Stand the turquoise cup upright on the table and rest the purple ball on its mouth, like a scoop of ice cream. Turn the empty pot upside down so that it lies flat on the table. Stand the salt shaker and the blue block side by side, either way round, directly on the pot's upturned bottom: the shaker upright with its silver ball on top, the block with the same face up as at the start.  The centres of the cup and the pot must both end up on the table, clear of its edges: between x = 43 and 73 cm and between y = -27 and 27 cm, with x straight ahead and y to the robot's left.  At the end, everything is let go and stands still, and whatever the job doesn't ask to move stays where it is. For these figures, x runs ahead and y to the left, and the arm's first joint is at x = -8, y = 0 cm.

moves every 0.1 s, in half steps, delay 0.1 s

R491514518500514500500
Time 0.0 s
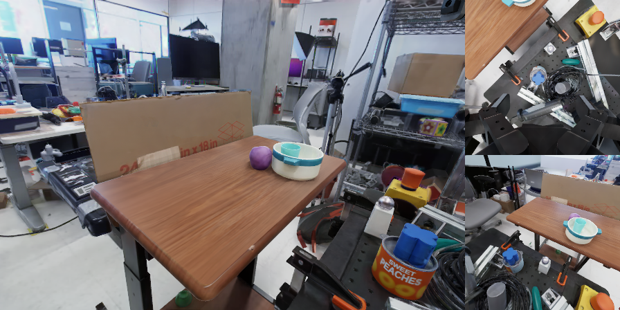C521 R572486323499600499599501511085

R482528538500528500500
R465554569500552500500
R456568587500564498500
R449582600498576498500
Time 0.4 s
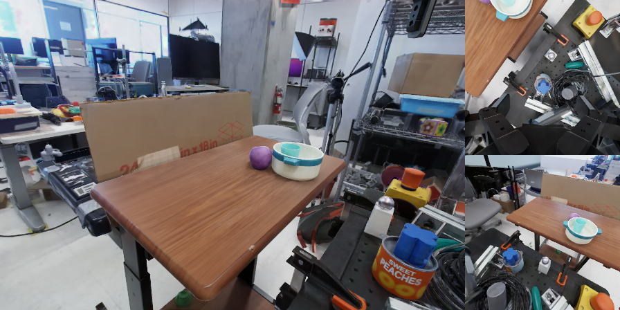C521 R567491331498600500599502490085

R449582600498578498500
R447584603498580500500
R447582605500580498500
R447582605500580498500
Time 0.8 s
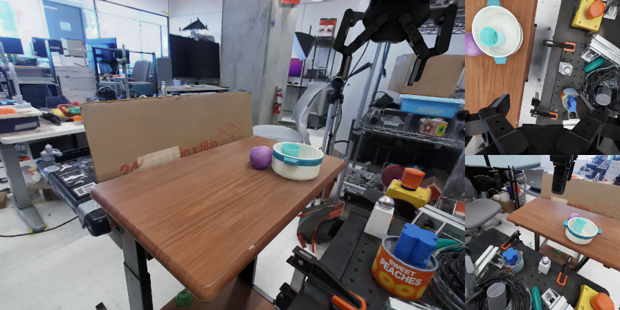C521 R558505350499600500583501444085

R447582605500578498500
R447582603500578500500
R447582605500578498500
R452576594498572498500
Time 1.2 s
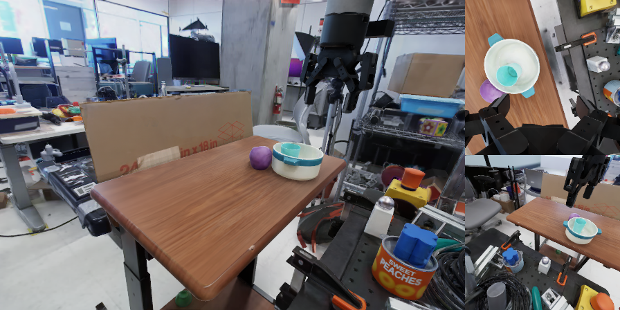C521 R549520369499600501547501412085

R456570585498566498500
R468552560500548500500
R478538547500536500500
R489520520500516500500
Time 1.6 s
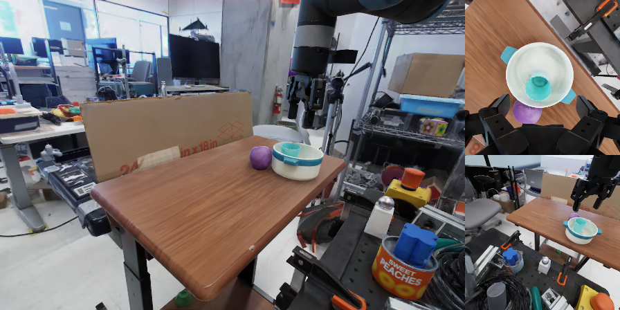C521 R541530383500600500511500401085

R495510509498508500500
R500504498
hold
R502504498
R502504498
R502504498
R502504498
hold
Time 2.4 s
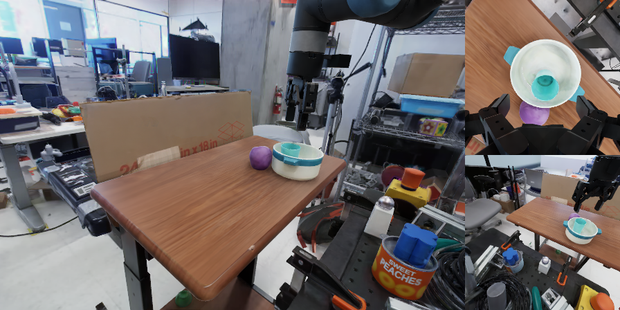C521 R540532385500600500505500400085

hold
hold
R500522498500500500477
R499544496500500500477
R499570496500500500478
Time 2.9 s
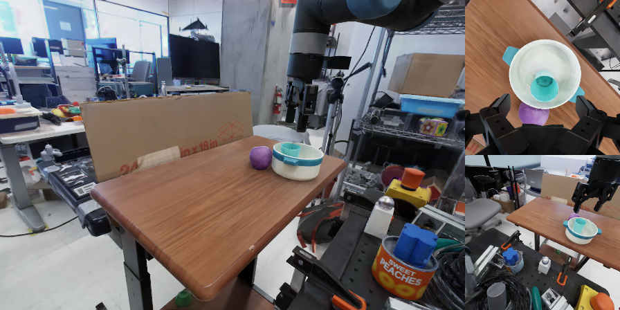C521 R540534385500600500505500400076

R497580496500500500494
R497570496
R498554498
R500526498
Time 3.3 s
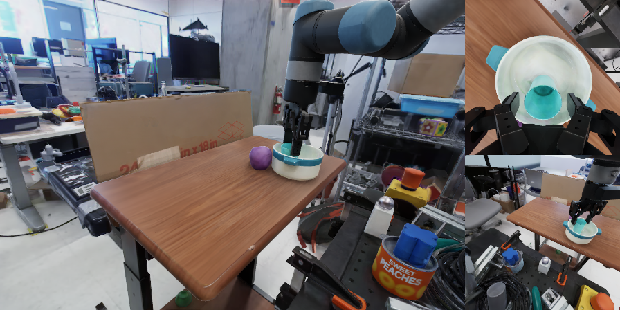C521 R540547385500600500505500400062

R498512500
R500498500500500500460
R498496500500500500460
R498494500500500500460
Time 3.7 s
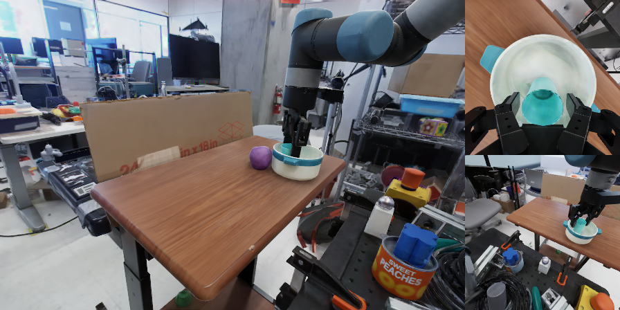C521 R540549384500600500505500400053

R498492500502500500460
R498494502502500500460
R498494502502500500460
R498494502
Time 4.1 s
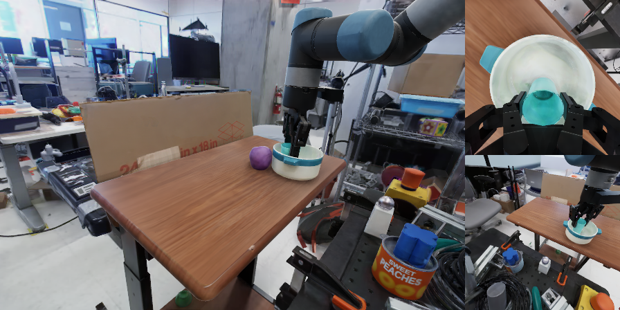C521 R540549384500600500505500400044

R498496500
R498496500
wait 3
R500476500
R500452500
R500412500
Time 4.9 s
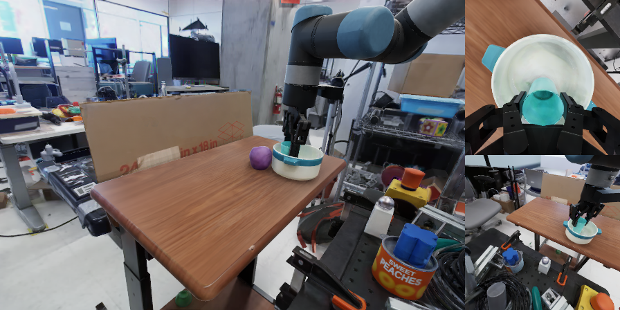C521 R540547384500600500505500400044

R500388502
R475378508
R449386513
R407436523
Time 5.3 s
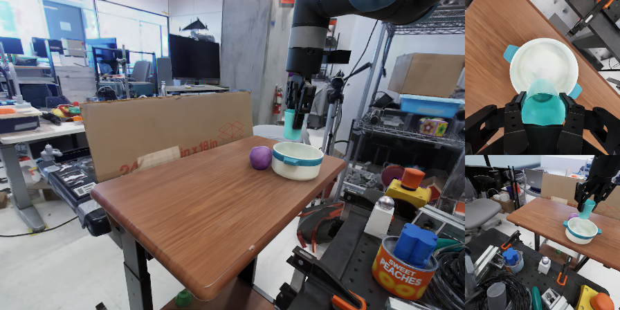C521 R538528385500600500505500400042

R383480529500500500460
R370528533498500500460
R376540532498500500460
R393558527
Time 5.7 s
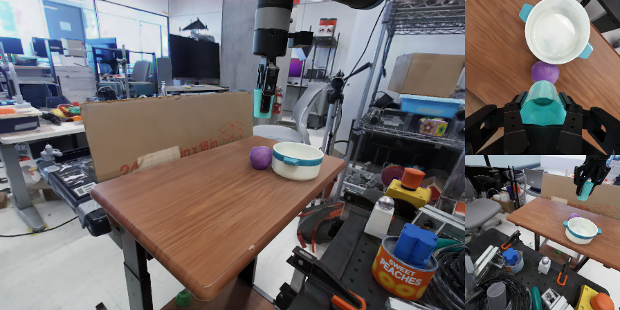C521 R518523390500600500505500400042

R405566523
R430576516
R444580514
R467582508
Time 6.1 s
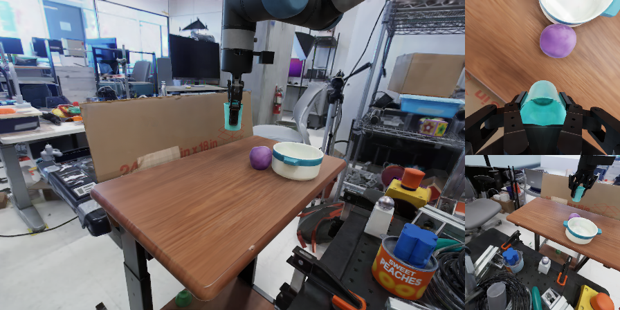C521 R502534395500600500505500400042

R476580504
R490568502
R496560499
R502538498
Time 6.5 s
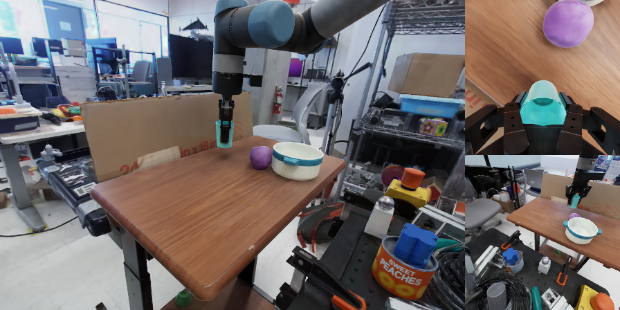C521 R498546396499600500505500400042

R502524498
R502510498
R502510498
R502508498
R502508498
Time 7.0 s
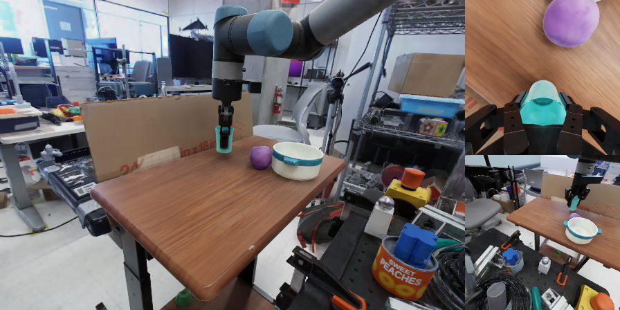C521 R497549396500600500505500400042

R502506498
R502504498
hold
hold
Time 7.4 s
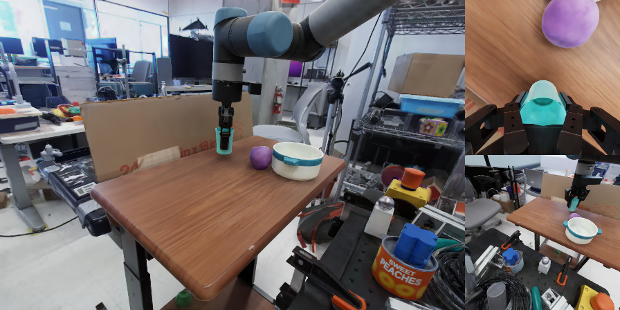C521 R498549395500600500505500400042

hold
R500502500500500500528
R500500500500500500528
R500474500500500500535
R502446500500500500528
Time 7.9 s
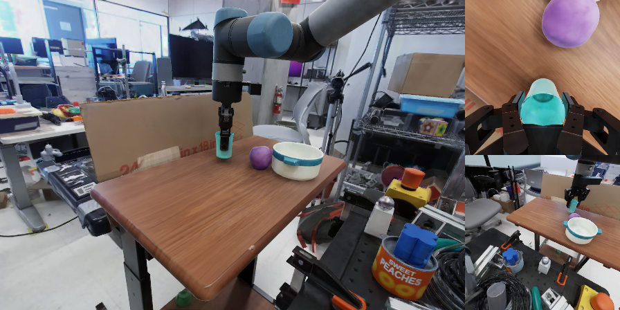C521 R498550395500600500505500400055

R543426490500500500522
R584424481502500500509
R615450474502500500508
R613472474
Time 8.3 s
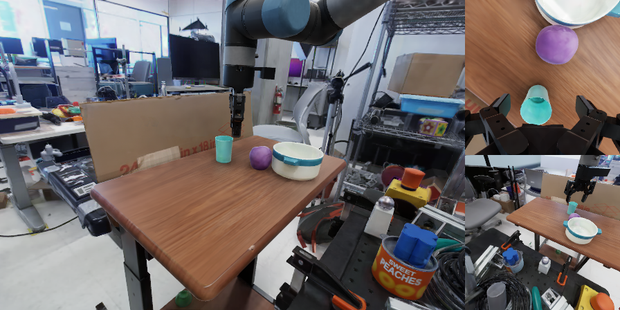C521 R507539393500600499505499400084

R590494480
R567494486
R532496496
R514494500
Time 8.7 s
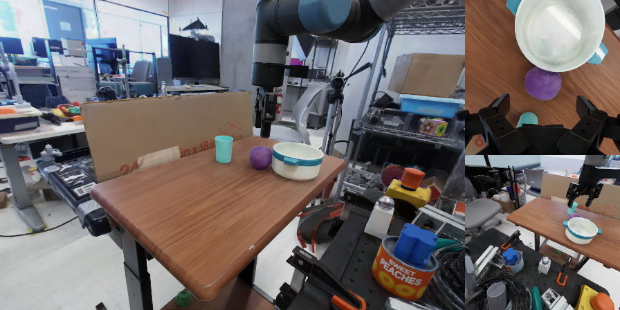C521 R522539389501600499505499400085

R501492504
R500492502
R500492502
R500494502
hold
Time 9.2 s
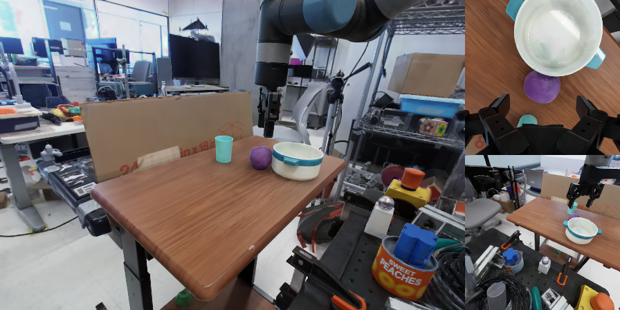C521 R523538389500600500505500400085

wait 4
R498524502
R498548502
R498576500
R500584498
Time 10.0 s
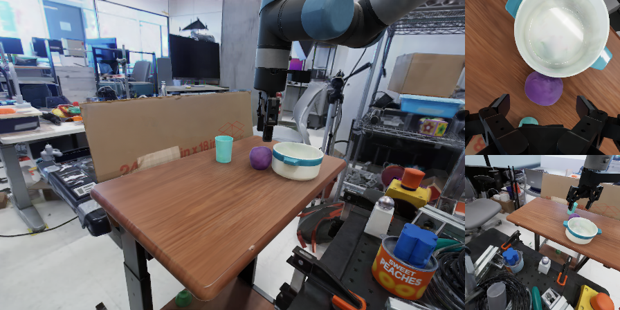C521 R523542389500600501505501400085

R502578498
R502566498
R501540496498500500488
R501522496498500500488
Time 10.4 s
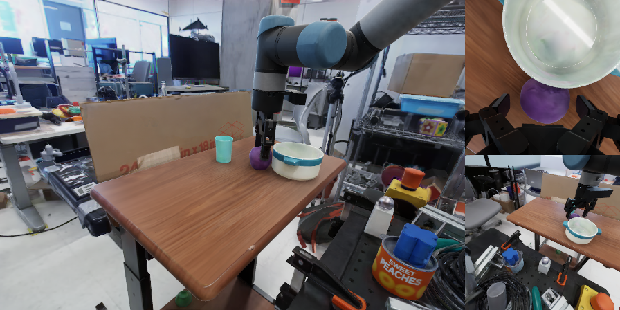C521 R523554390500600501505501400084

R501508496498500498460
R501506496500500498460
R501506496500500498460
R501504496500500500460
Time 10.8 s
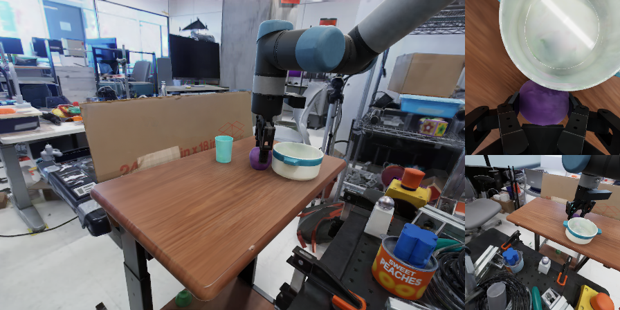C521 R523555389500600501505501400055

R500500498498500500460
R500500498498500500460
R500498498498500500460
hold
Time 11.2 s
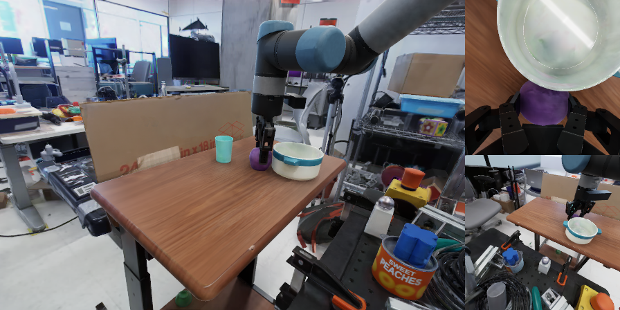C521 R523555389500600500505500400053

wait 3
R494476501500498500490
R490450502500496500490
R475410506502482500490
R461388511502470500490
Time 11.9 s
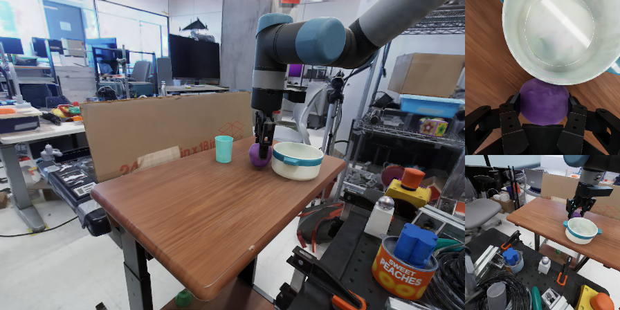C521 R522550389500600499507499400053

R444394516502446502490
R438416517500432502490
R436448517500422502490
R438466517500422500490
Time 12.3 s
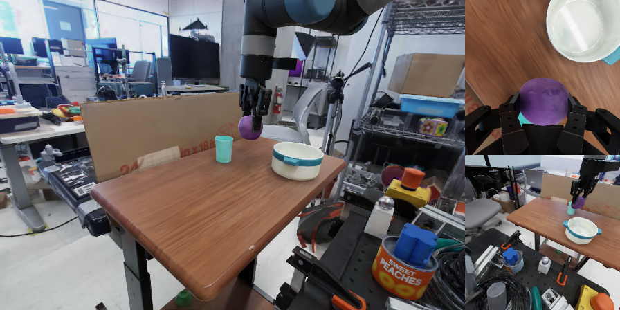C521 R513534392500600500539500408053

R440486515500422500490
R440494515500420500490
R448518513500430500490
R453536512502440500490
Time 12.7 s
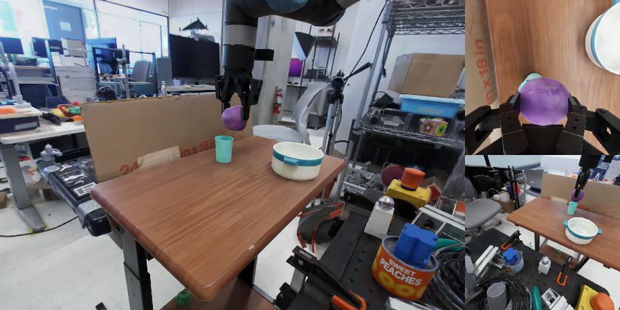C521 R502531394500600500578500437053

R473550507500466500490
R486548502500486500490
R498532500
R498516500
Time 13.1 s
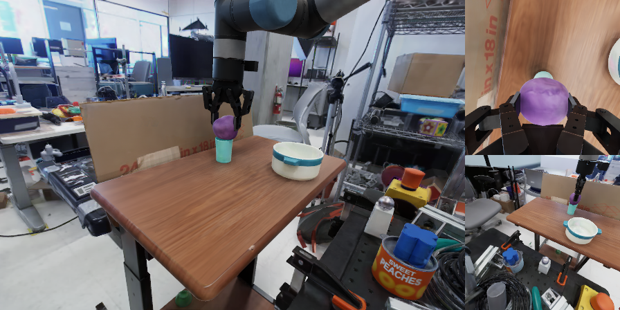C521 R498538396500600500589500454053

R498504500
R498504500
hold
hold
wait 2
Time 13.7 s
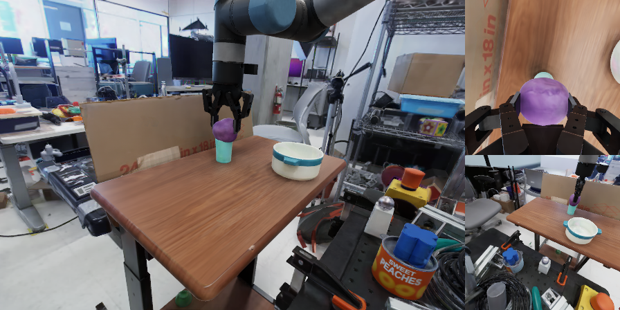C521 R498539396500600500589500454053

hold
R500500500500500500532
R500500500500500500532
R500500500500500500532
R500500500500500500524
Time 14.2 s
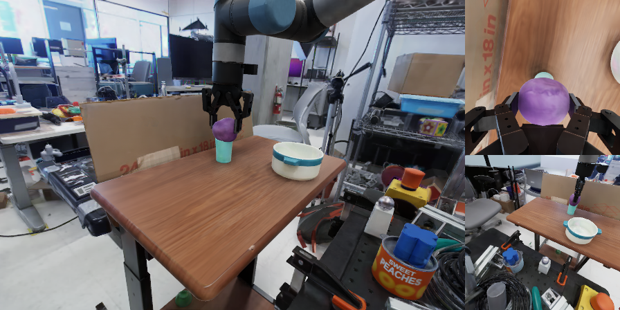C521 R498539396500600500589500454067

R500472500502500500511
R500444500
R504396497508500497500
R505368495509500496500
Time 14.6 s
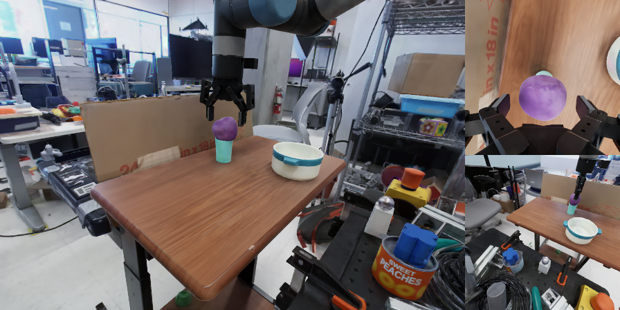C521 R498534395501600500589500454085

R539398459534500484494
R570448423554500474494
R593514394567500466488
R589538397565500468494
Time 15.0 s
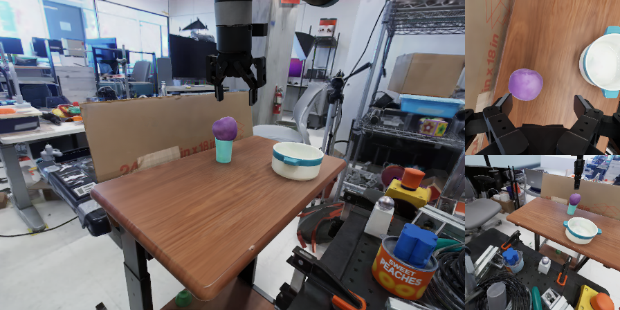C521 R506521387512597522589500454078

R588564399562500469488
R588566399562498469494
R579562409556500472490
R571558416550500475500
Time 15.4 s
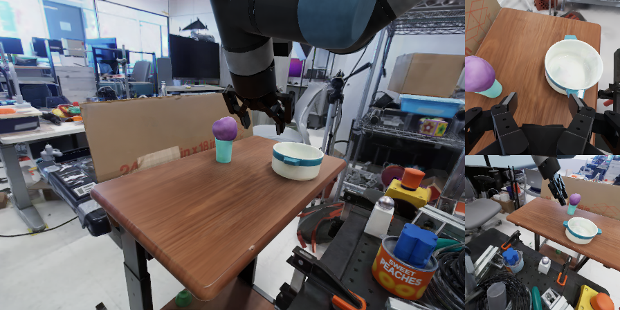C521 R521532369530577557589500454066

R550544440535500482494
R539534455526500485500
R521514480513500494500
R510506490506500497500
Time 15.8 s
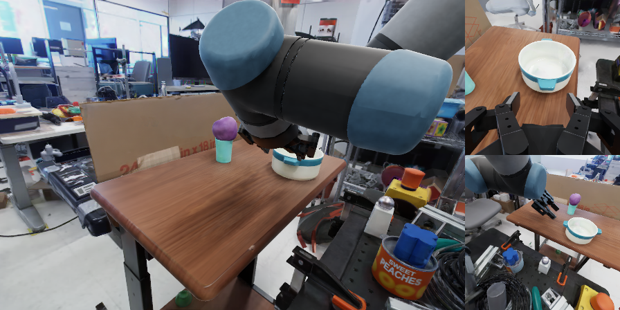C521 R530539358537558572589500454060

hold
hold
hold
hold
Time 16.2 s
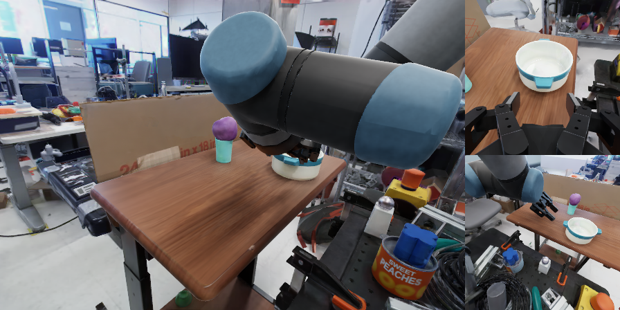C521 R531540358538557573589500454060

R509510517
R518522531
R526536546500500500494
R527540548500500500494
R524536543500500500494
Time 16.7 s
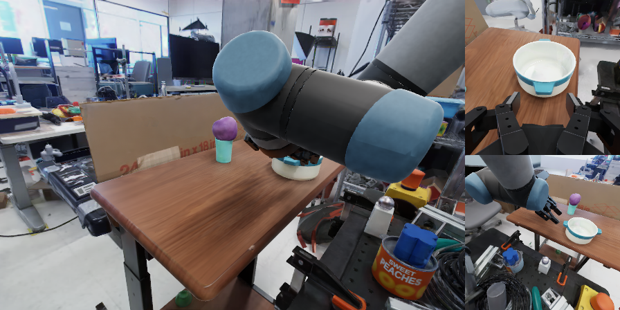C521 R534544363537557573589500454057

R520530535
R511518518
R508510509
R502504500500500498490
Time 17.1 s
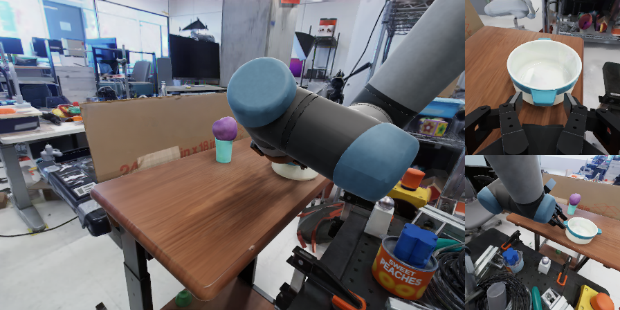C521 R536548369537557573589501454054

R502502500500500500490
R500502500500500500460
R500502500498500500460
R500500500500500500460
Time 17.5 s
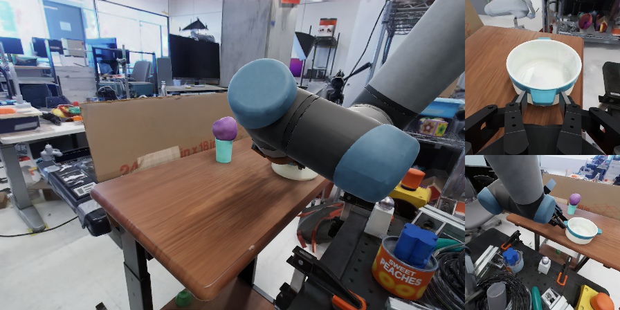C521 R537548369537557573589500454037

R500500500500500500468
R500500500500500500468
R500500500500500498468
hold
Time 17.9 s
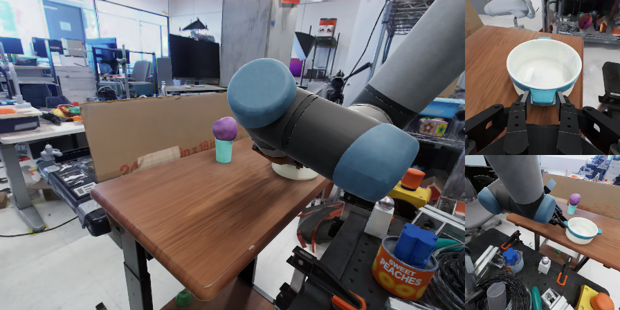C521 R537548369537557573589500454032

hold
R500476502
R500452502
R506430513488486478490
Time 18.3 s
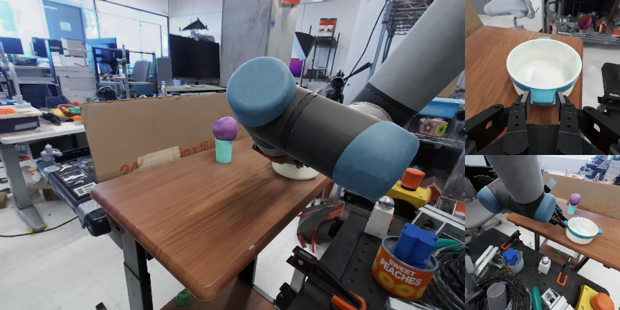C521 R537546369538557573589499454032

R512428520476470454490
R520434531463452427490
R522444535457446418490
R524452543452444413490
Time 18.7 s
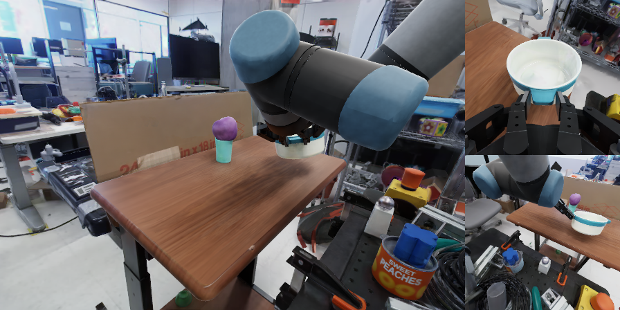C521 R539535372541557571591466475032

R524454546450444411490
R525458548448444414490
R525462550446444414490
R523468551444446414490
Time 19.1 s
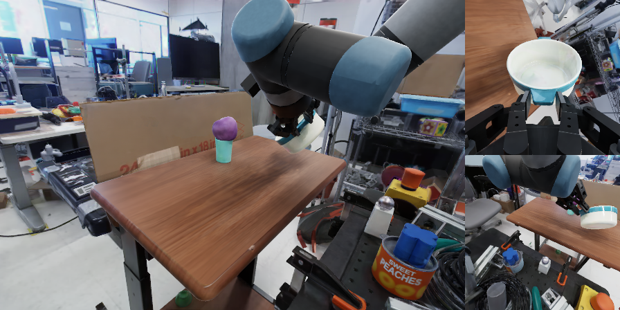C521 R544529380547555569559422522032

R523470551444446414490
R521476547443446417490
R519482547439446417490
R516490544437446418490
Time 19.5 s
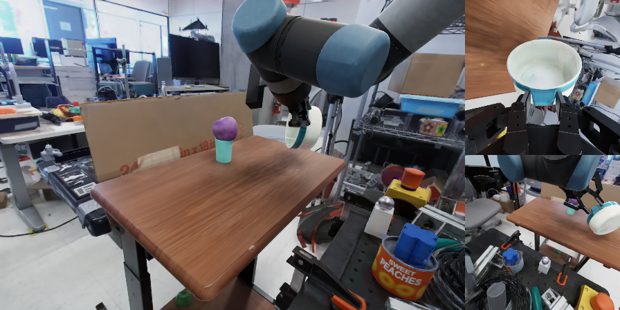C521 R547524389553553566500422563032

R514492542435446418490
R510498533438448424490
R507500529441450429490
R503506518449456442490
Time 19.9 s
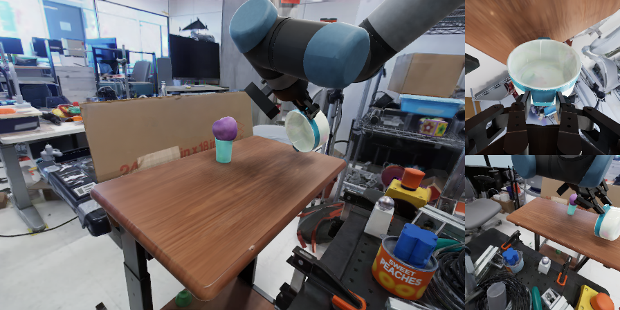C521 R549523395557552563447465577032

R500506512456460449490
R481512485475478472490
R465516465490490488490
R451522450
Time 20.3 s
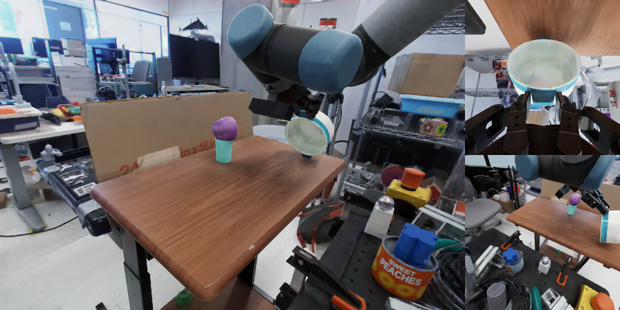C521 R548525395558552563426500568032

R451524450
R451528450498500500490
R452530449
R455538453496500503490
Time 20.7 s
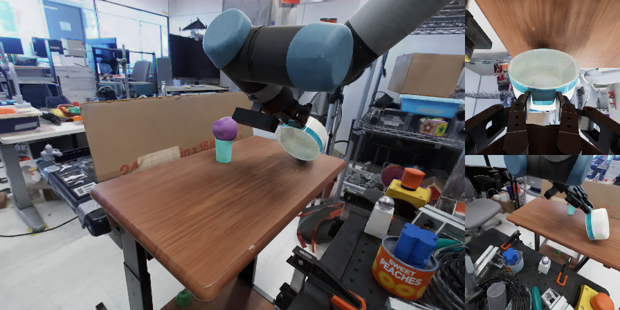C521 R540529386558552563426500568032

R457546455
R463556462496500503490
R467560465
R473564472496500503490
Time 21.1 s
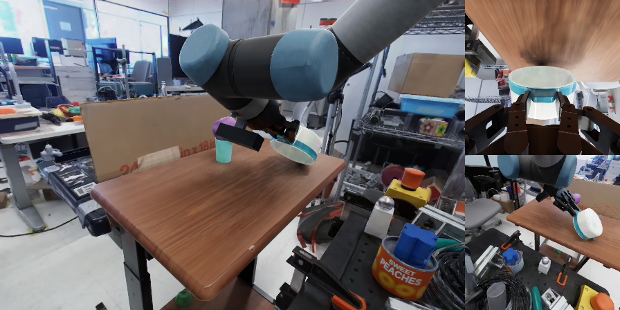C521 R533538379557554562426500568032

R477564476
R485554484
R490542490498500502490
R493534495
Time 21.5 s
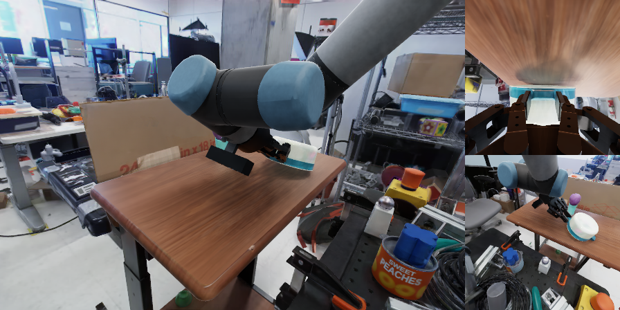C521 R529548375556556561426501568032

R493534495
R495534497
R495532497498500502490
R498520498
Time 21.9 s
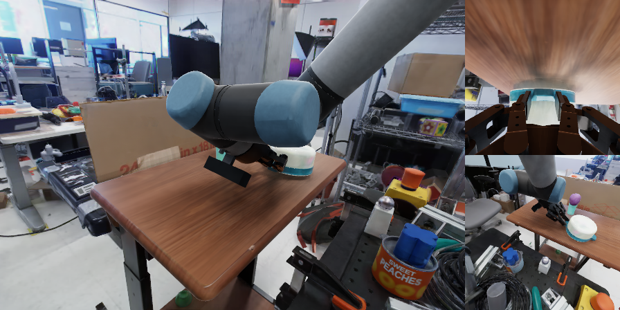C521 R529554374556557560426500568031

R498510498
hold
hold
hold
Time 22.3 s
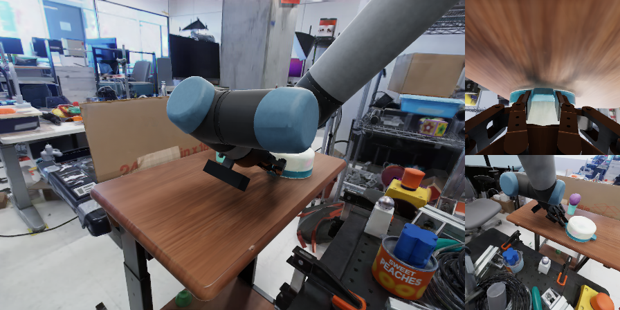C521 R528555374555558560426500568031

hold
R500500500500500500529
R500500500500500500529
R497474494500500500530
R492450491498500502522
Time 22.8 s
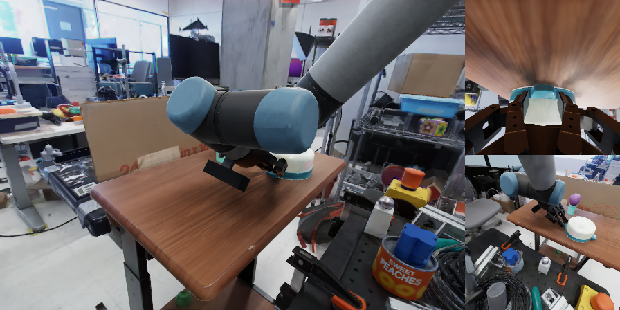C521 R528555374555558560426500568045

R496410468491500508510
R501390451486500515500
R530398416476502525500
R553424395469502534500
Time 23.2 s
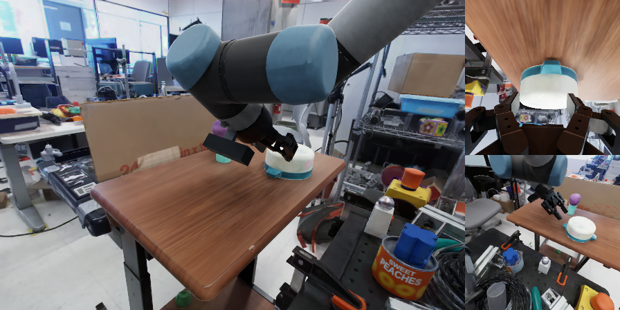C521 R529541368552564556427500568061

R576462379462502539500
R582478378460502540500
R588498379460502538500
R590502378460504538500
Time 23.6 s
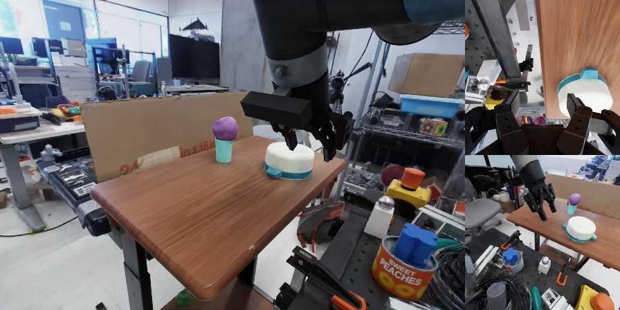C521 R541535346536585538428500569061

R591506380462504539500
R589506381462504539500
R581506392465502535500
R570506404469502532500
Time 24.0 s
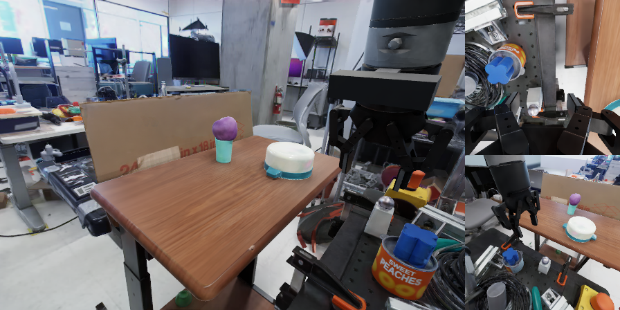C521 R557536325514598514429500571061

R553502430478502522500
R539502446485502517500
R520500474493500507500
R508500488
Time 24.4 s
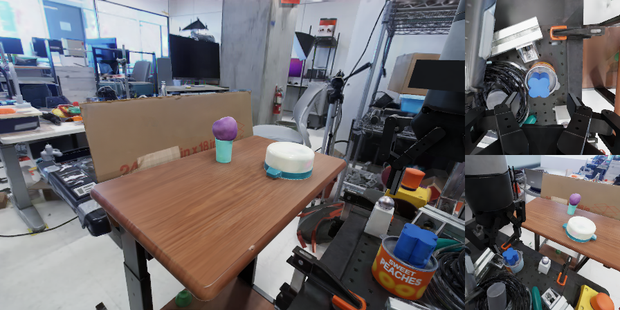C521 R567537312501600501430500571061

hold
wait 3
R502522502500498500495
R502544502500498500495
R502570500500496500495
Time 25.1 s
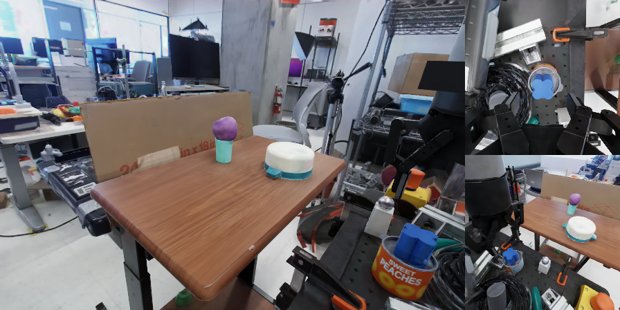C521 R567539312500600500430500571059

R502578500
R502570500
R502554500
R500528498500500500492
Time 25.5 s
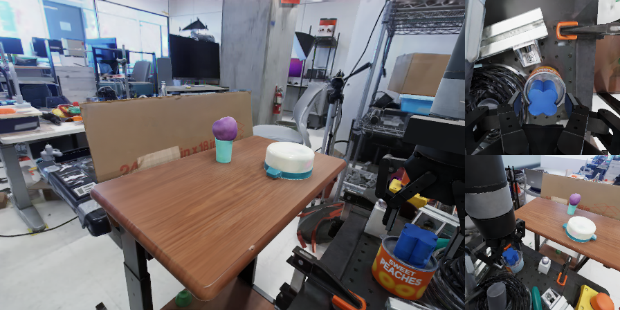C521 R567551312500600500429500570056

R502512498500500500492
R502500498500500500460
R502498498500500500460
R500498498498500500460
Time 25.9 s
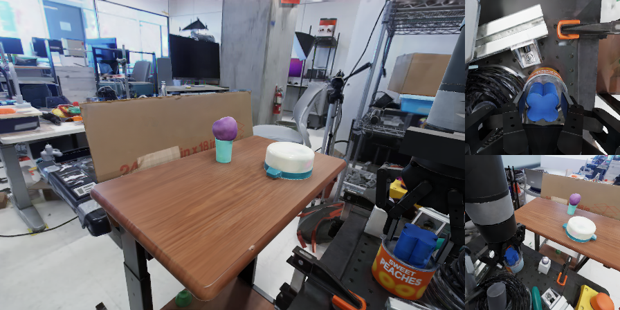C521 R567553312500600500429500570041

R500496500498500500466
R500498500500500500466
R500498500502500500466
hold
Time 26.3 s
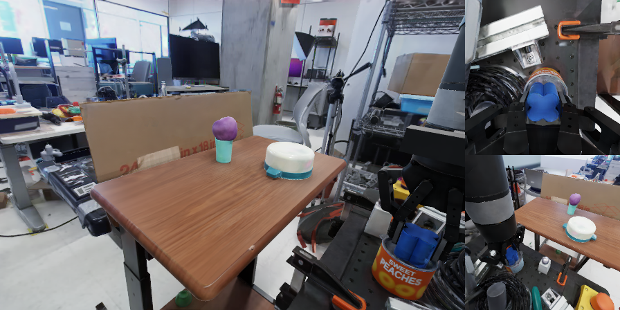C521 R567553312500600500429500570034

hold
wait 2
R500476502
R500450502
R492414526
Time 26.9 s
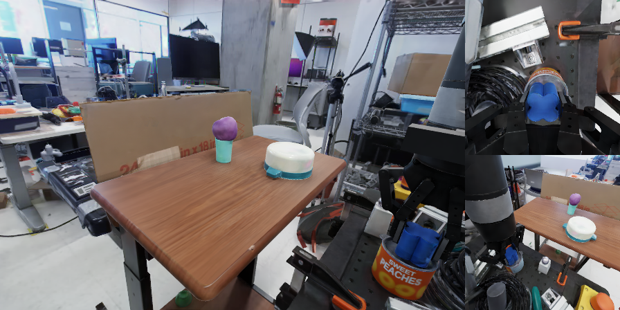C521 R567551311500600500429500570034

R486398547500498500490
R473408590500496500490
R469428611
R463458635500496500490
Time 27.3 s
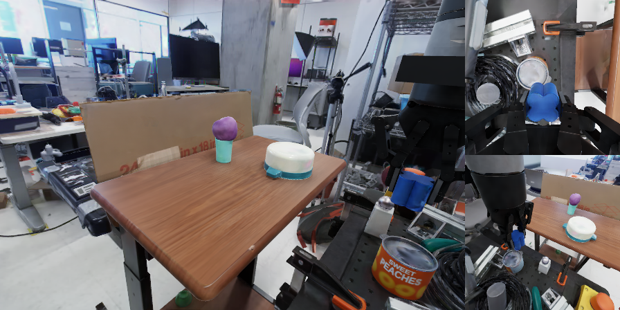C521 R564535321500600500428500569034

R461472637500496500490
R460488641500494500490
R460492641
R460496641500496500490
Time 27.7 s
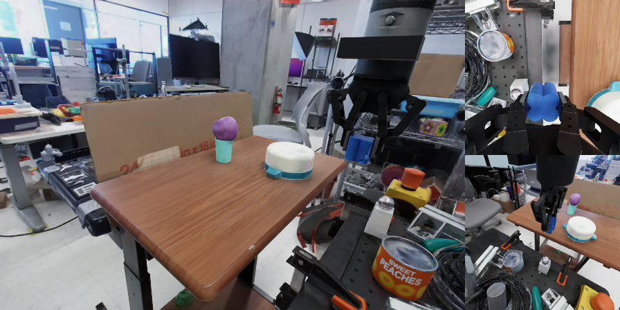C521 R557530346500600500426500567034

R460496639500496500490
R462500633
R465504626498496500490
R467516613
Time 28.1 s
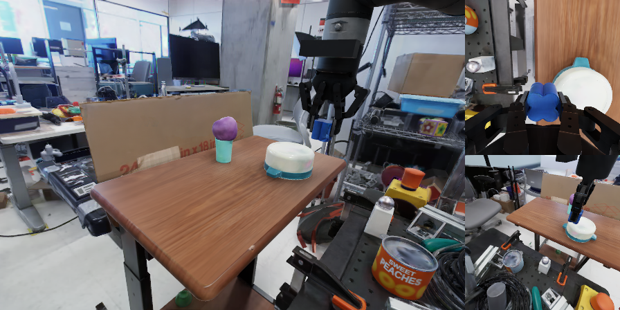C521 R550529371500600500424500565034

R470524607498496500490
R478542581
R483554564
R491558532
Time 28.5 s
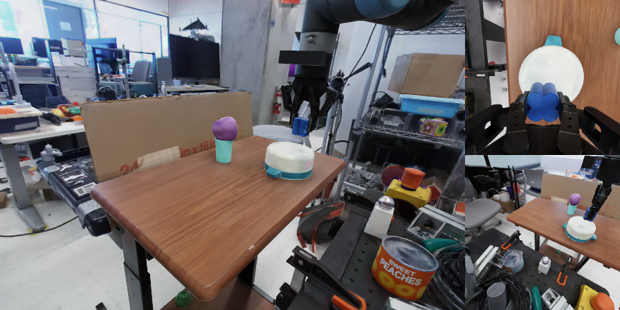C521 R545533388500600500423500564034

R495554517
R501532504
R500518502
R502504500
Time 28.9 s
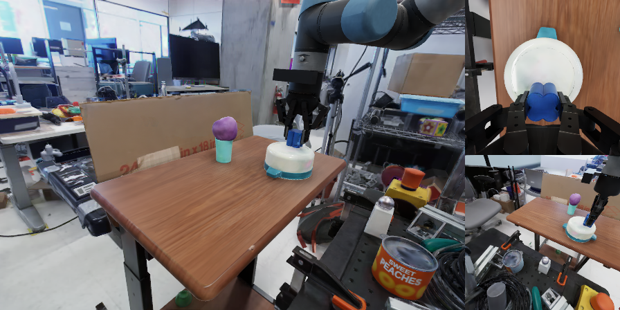C521 R544541391500600500423500564034

hold
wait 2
R500502500500498500524
R500502500500498500524
R500474500500498498524
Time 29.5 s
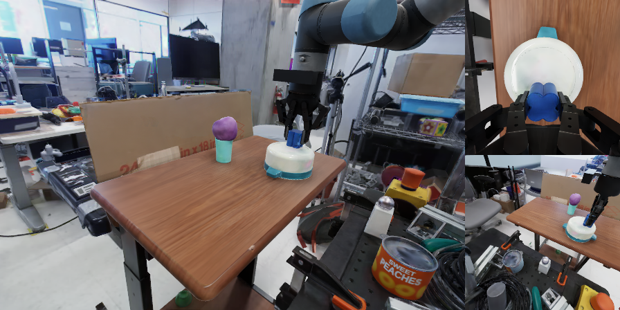C521 R544541391500600500423500564038

R500448500500500498517
R514416475504500497505
R526404451
R548438406508498497500
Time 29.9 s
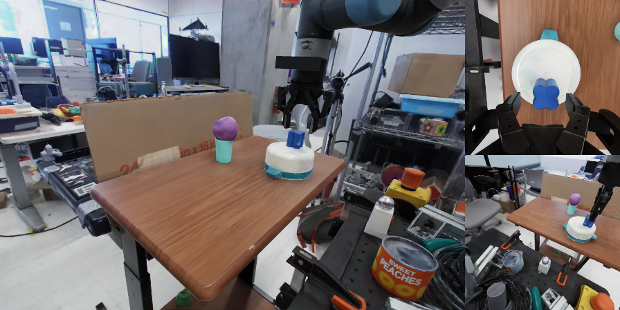C521 R546532389501600500423501563059

R559482384507498495500
R570528366509498492500
R566536370509498494500
R566544370509498494500
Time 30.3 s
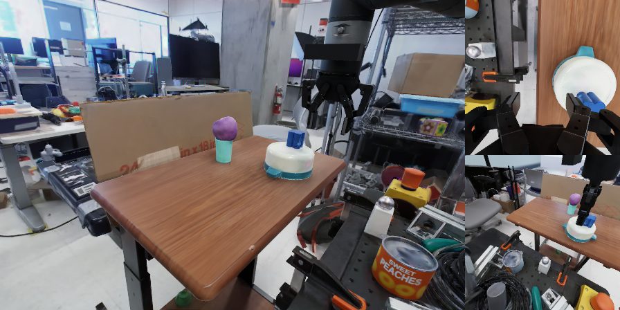C521 R556530369504600504422501563059

R566544370509498494500
R560542382507498495500
R555538395507498495500
R539528424
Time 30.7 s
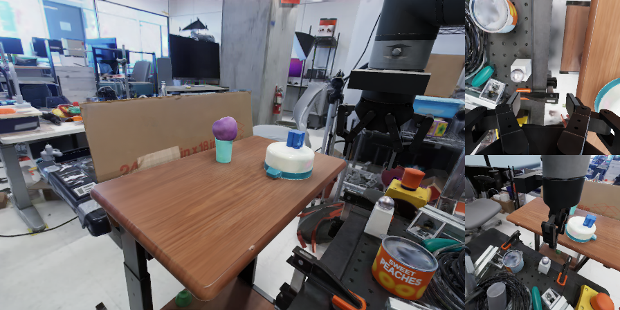C521 R568539346507599509421500562059

R529518444
R512508474
R504502489
hold
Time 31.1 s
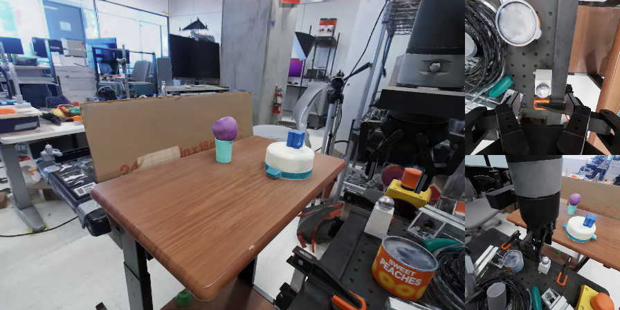C521 R573542337509599510421501562059

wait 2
R505526503502502500495
R510552508502506500495
R512580510500506500495
R510586510
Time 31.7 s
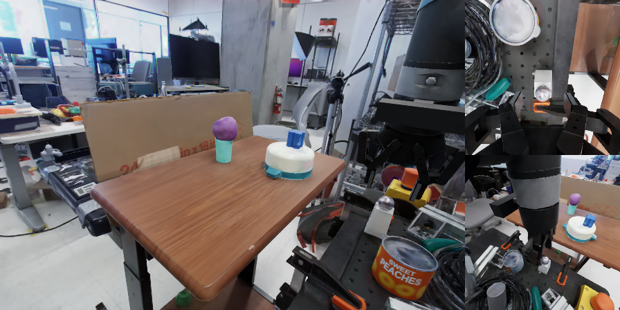C521 R574548338509599511422500563054

R507580507
R507566507
R505536503500500500491
R502516502500500500491
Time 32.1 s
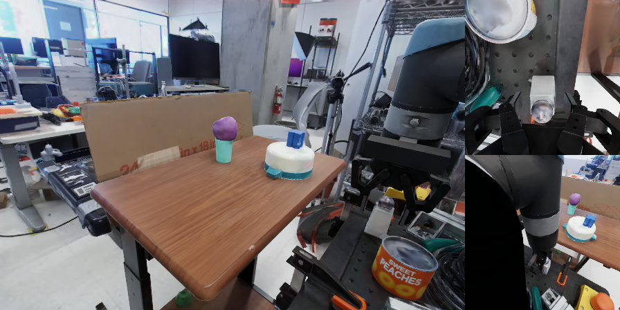C521 R575560339509599511423500564054

R500500498500500500460
R500498500500500500460
R500496500500500500460
R502496500500500500470
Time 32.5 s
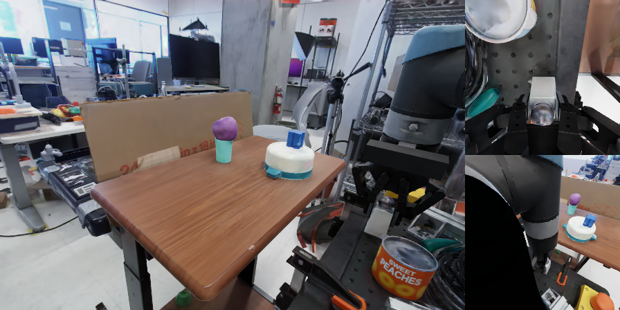C521 R575561339509599511423500564030

R500496500500500500470
R500498500500500500470
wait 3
R500476500
R500452500
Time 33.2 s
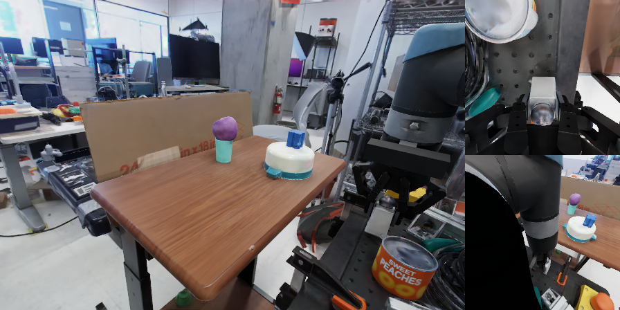C521 R575561339509599511423500564030

R497410505
R495386507
R481366522
R471366533
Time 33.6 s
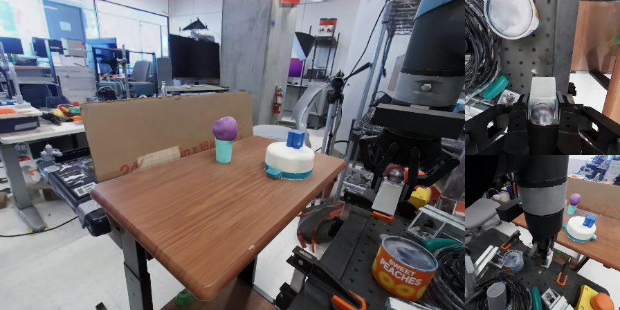C521 R575545340509599510423500564030

R451378557
R439392570
R422420587
R415438594
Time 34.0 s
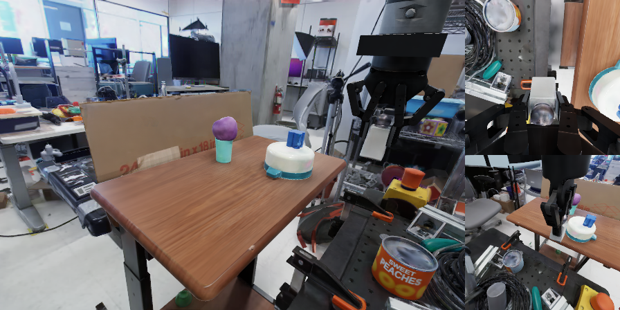C521 R566524350509599511423500564030

R412462601
R412472599
R415492594
R420500589
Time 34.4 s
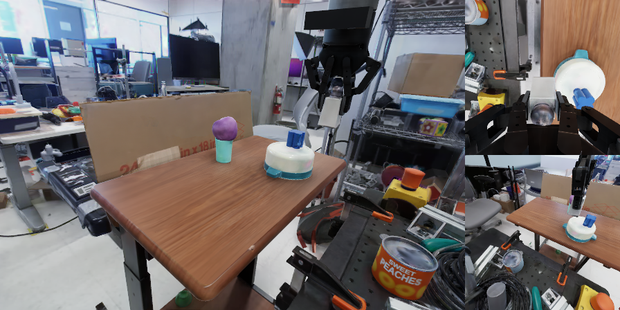C521 R550516367508599511423499564030

R432522575
R442536565
R462558539
R478566524
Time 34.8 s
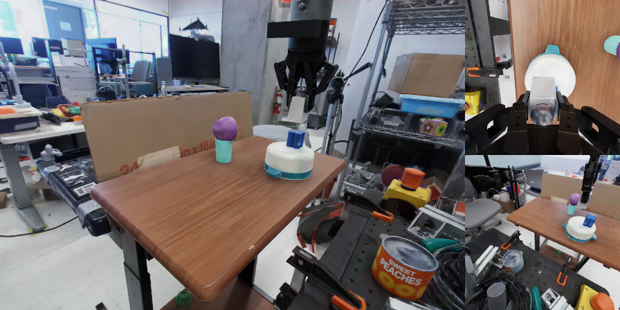C521 R539520380509599511423500564030

R493572507
R496572503
R500564500
R500556500
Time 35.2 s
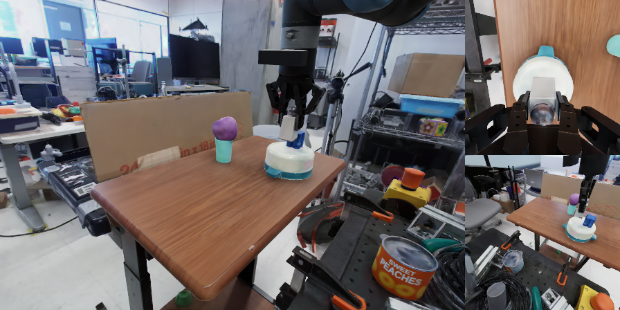C521 R537532382508599511423499564030

R500534500
R500518498
R500506498
R500506498
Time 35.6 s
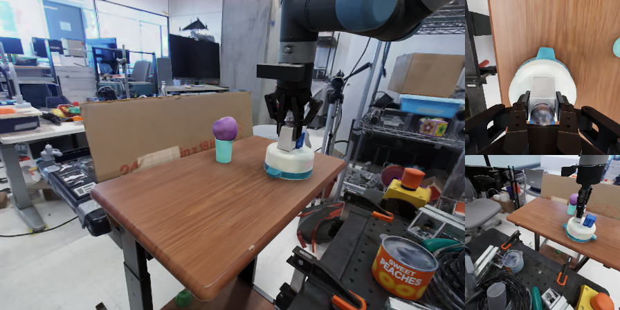C521 R537537383508599511423499564030

R500504500
hold
hold
hold
R500500500500500500526
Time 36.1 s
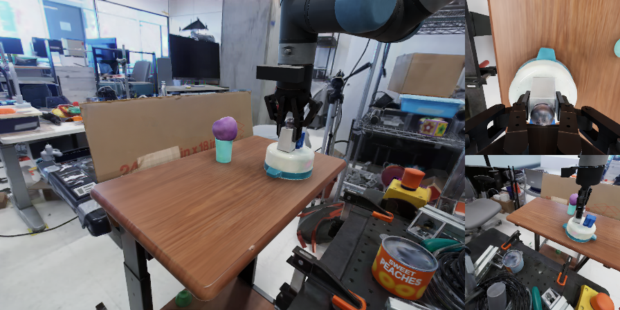C521 R537537382509599511423500564030

R500500500500500500526
R500474500500500500531
R500450500500500500523
R503406491500500500521
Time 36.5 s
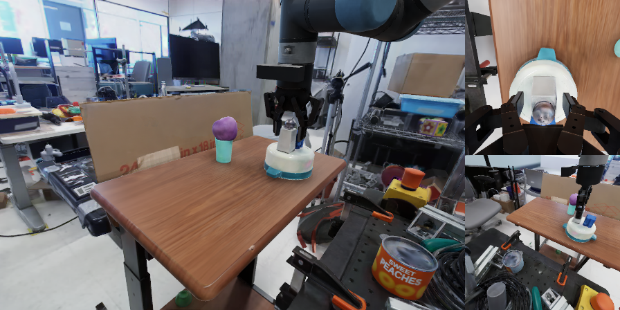C521 R537535382509599511423500564056

R505382485500500500511
R513382461500500500520
R519402444502500500510
R518434442502500502513
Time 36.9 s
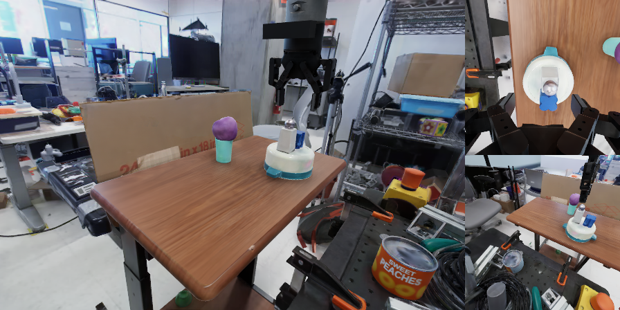C521 R539518378509599510423501564077

R514450453
R508476476
R504488487
hold
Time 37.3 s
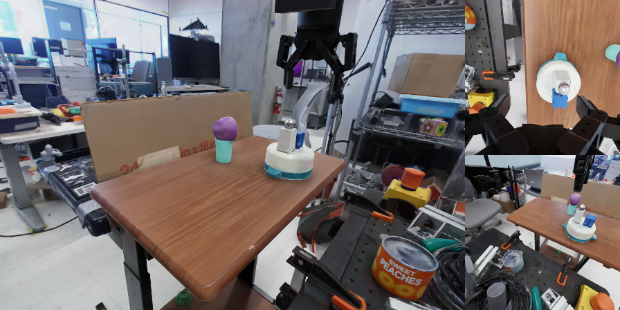C521 R541510371509599511423500564085

hold
R500496500
R500496500
hold
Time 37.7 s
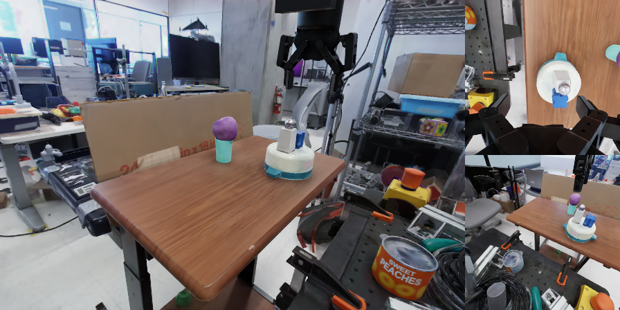C521 R541510371509599511423500564085

hold
hold
hold
hold
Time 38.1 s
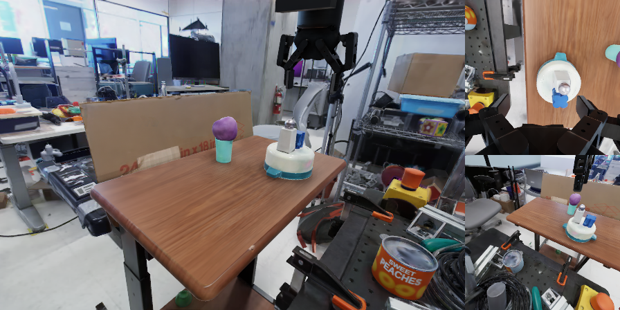C521 R541510370509599511423500564085

hold
hold
hold
hold
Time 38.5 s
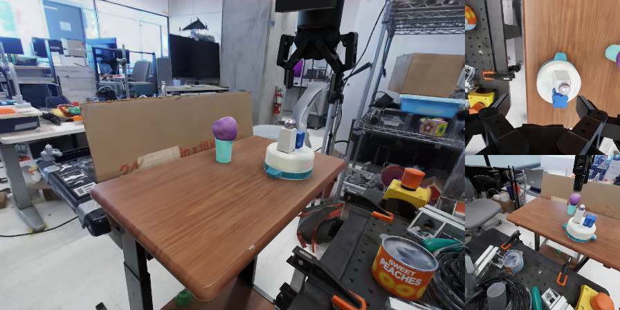C521 R541510370509599511423500564085

done
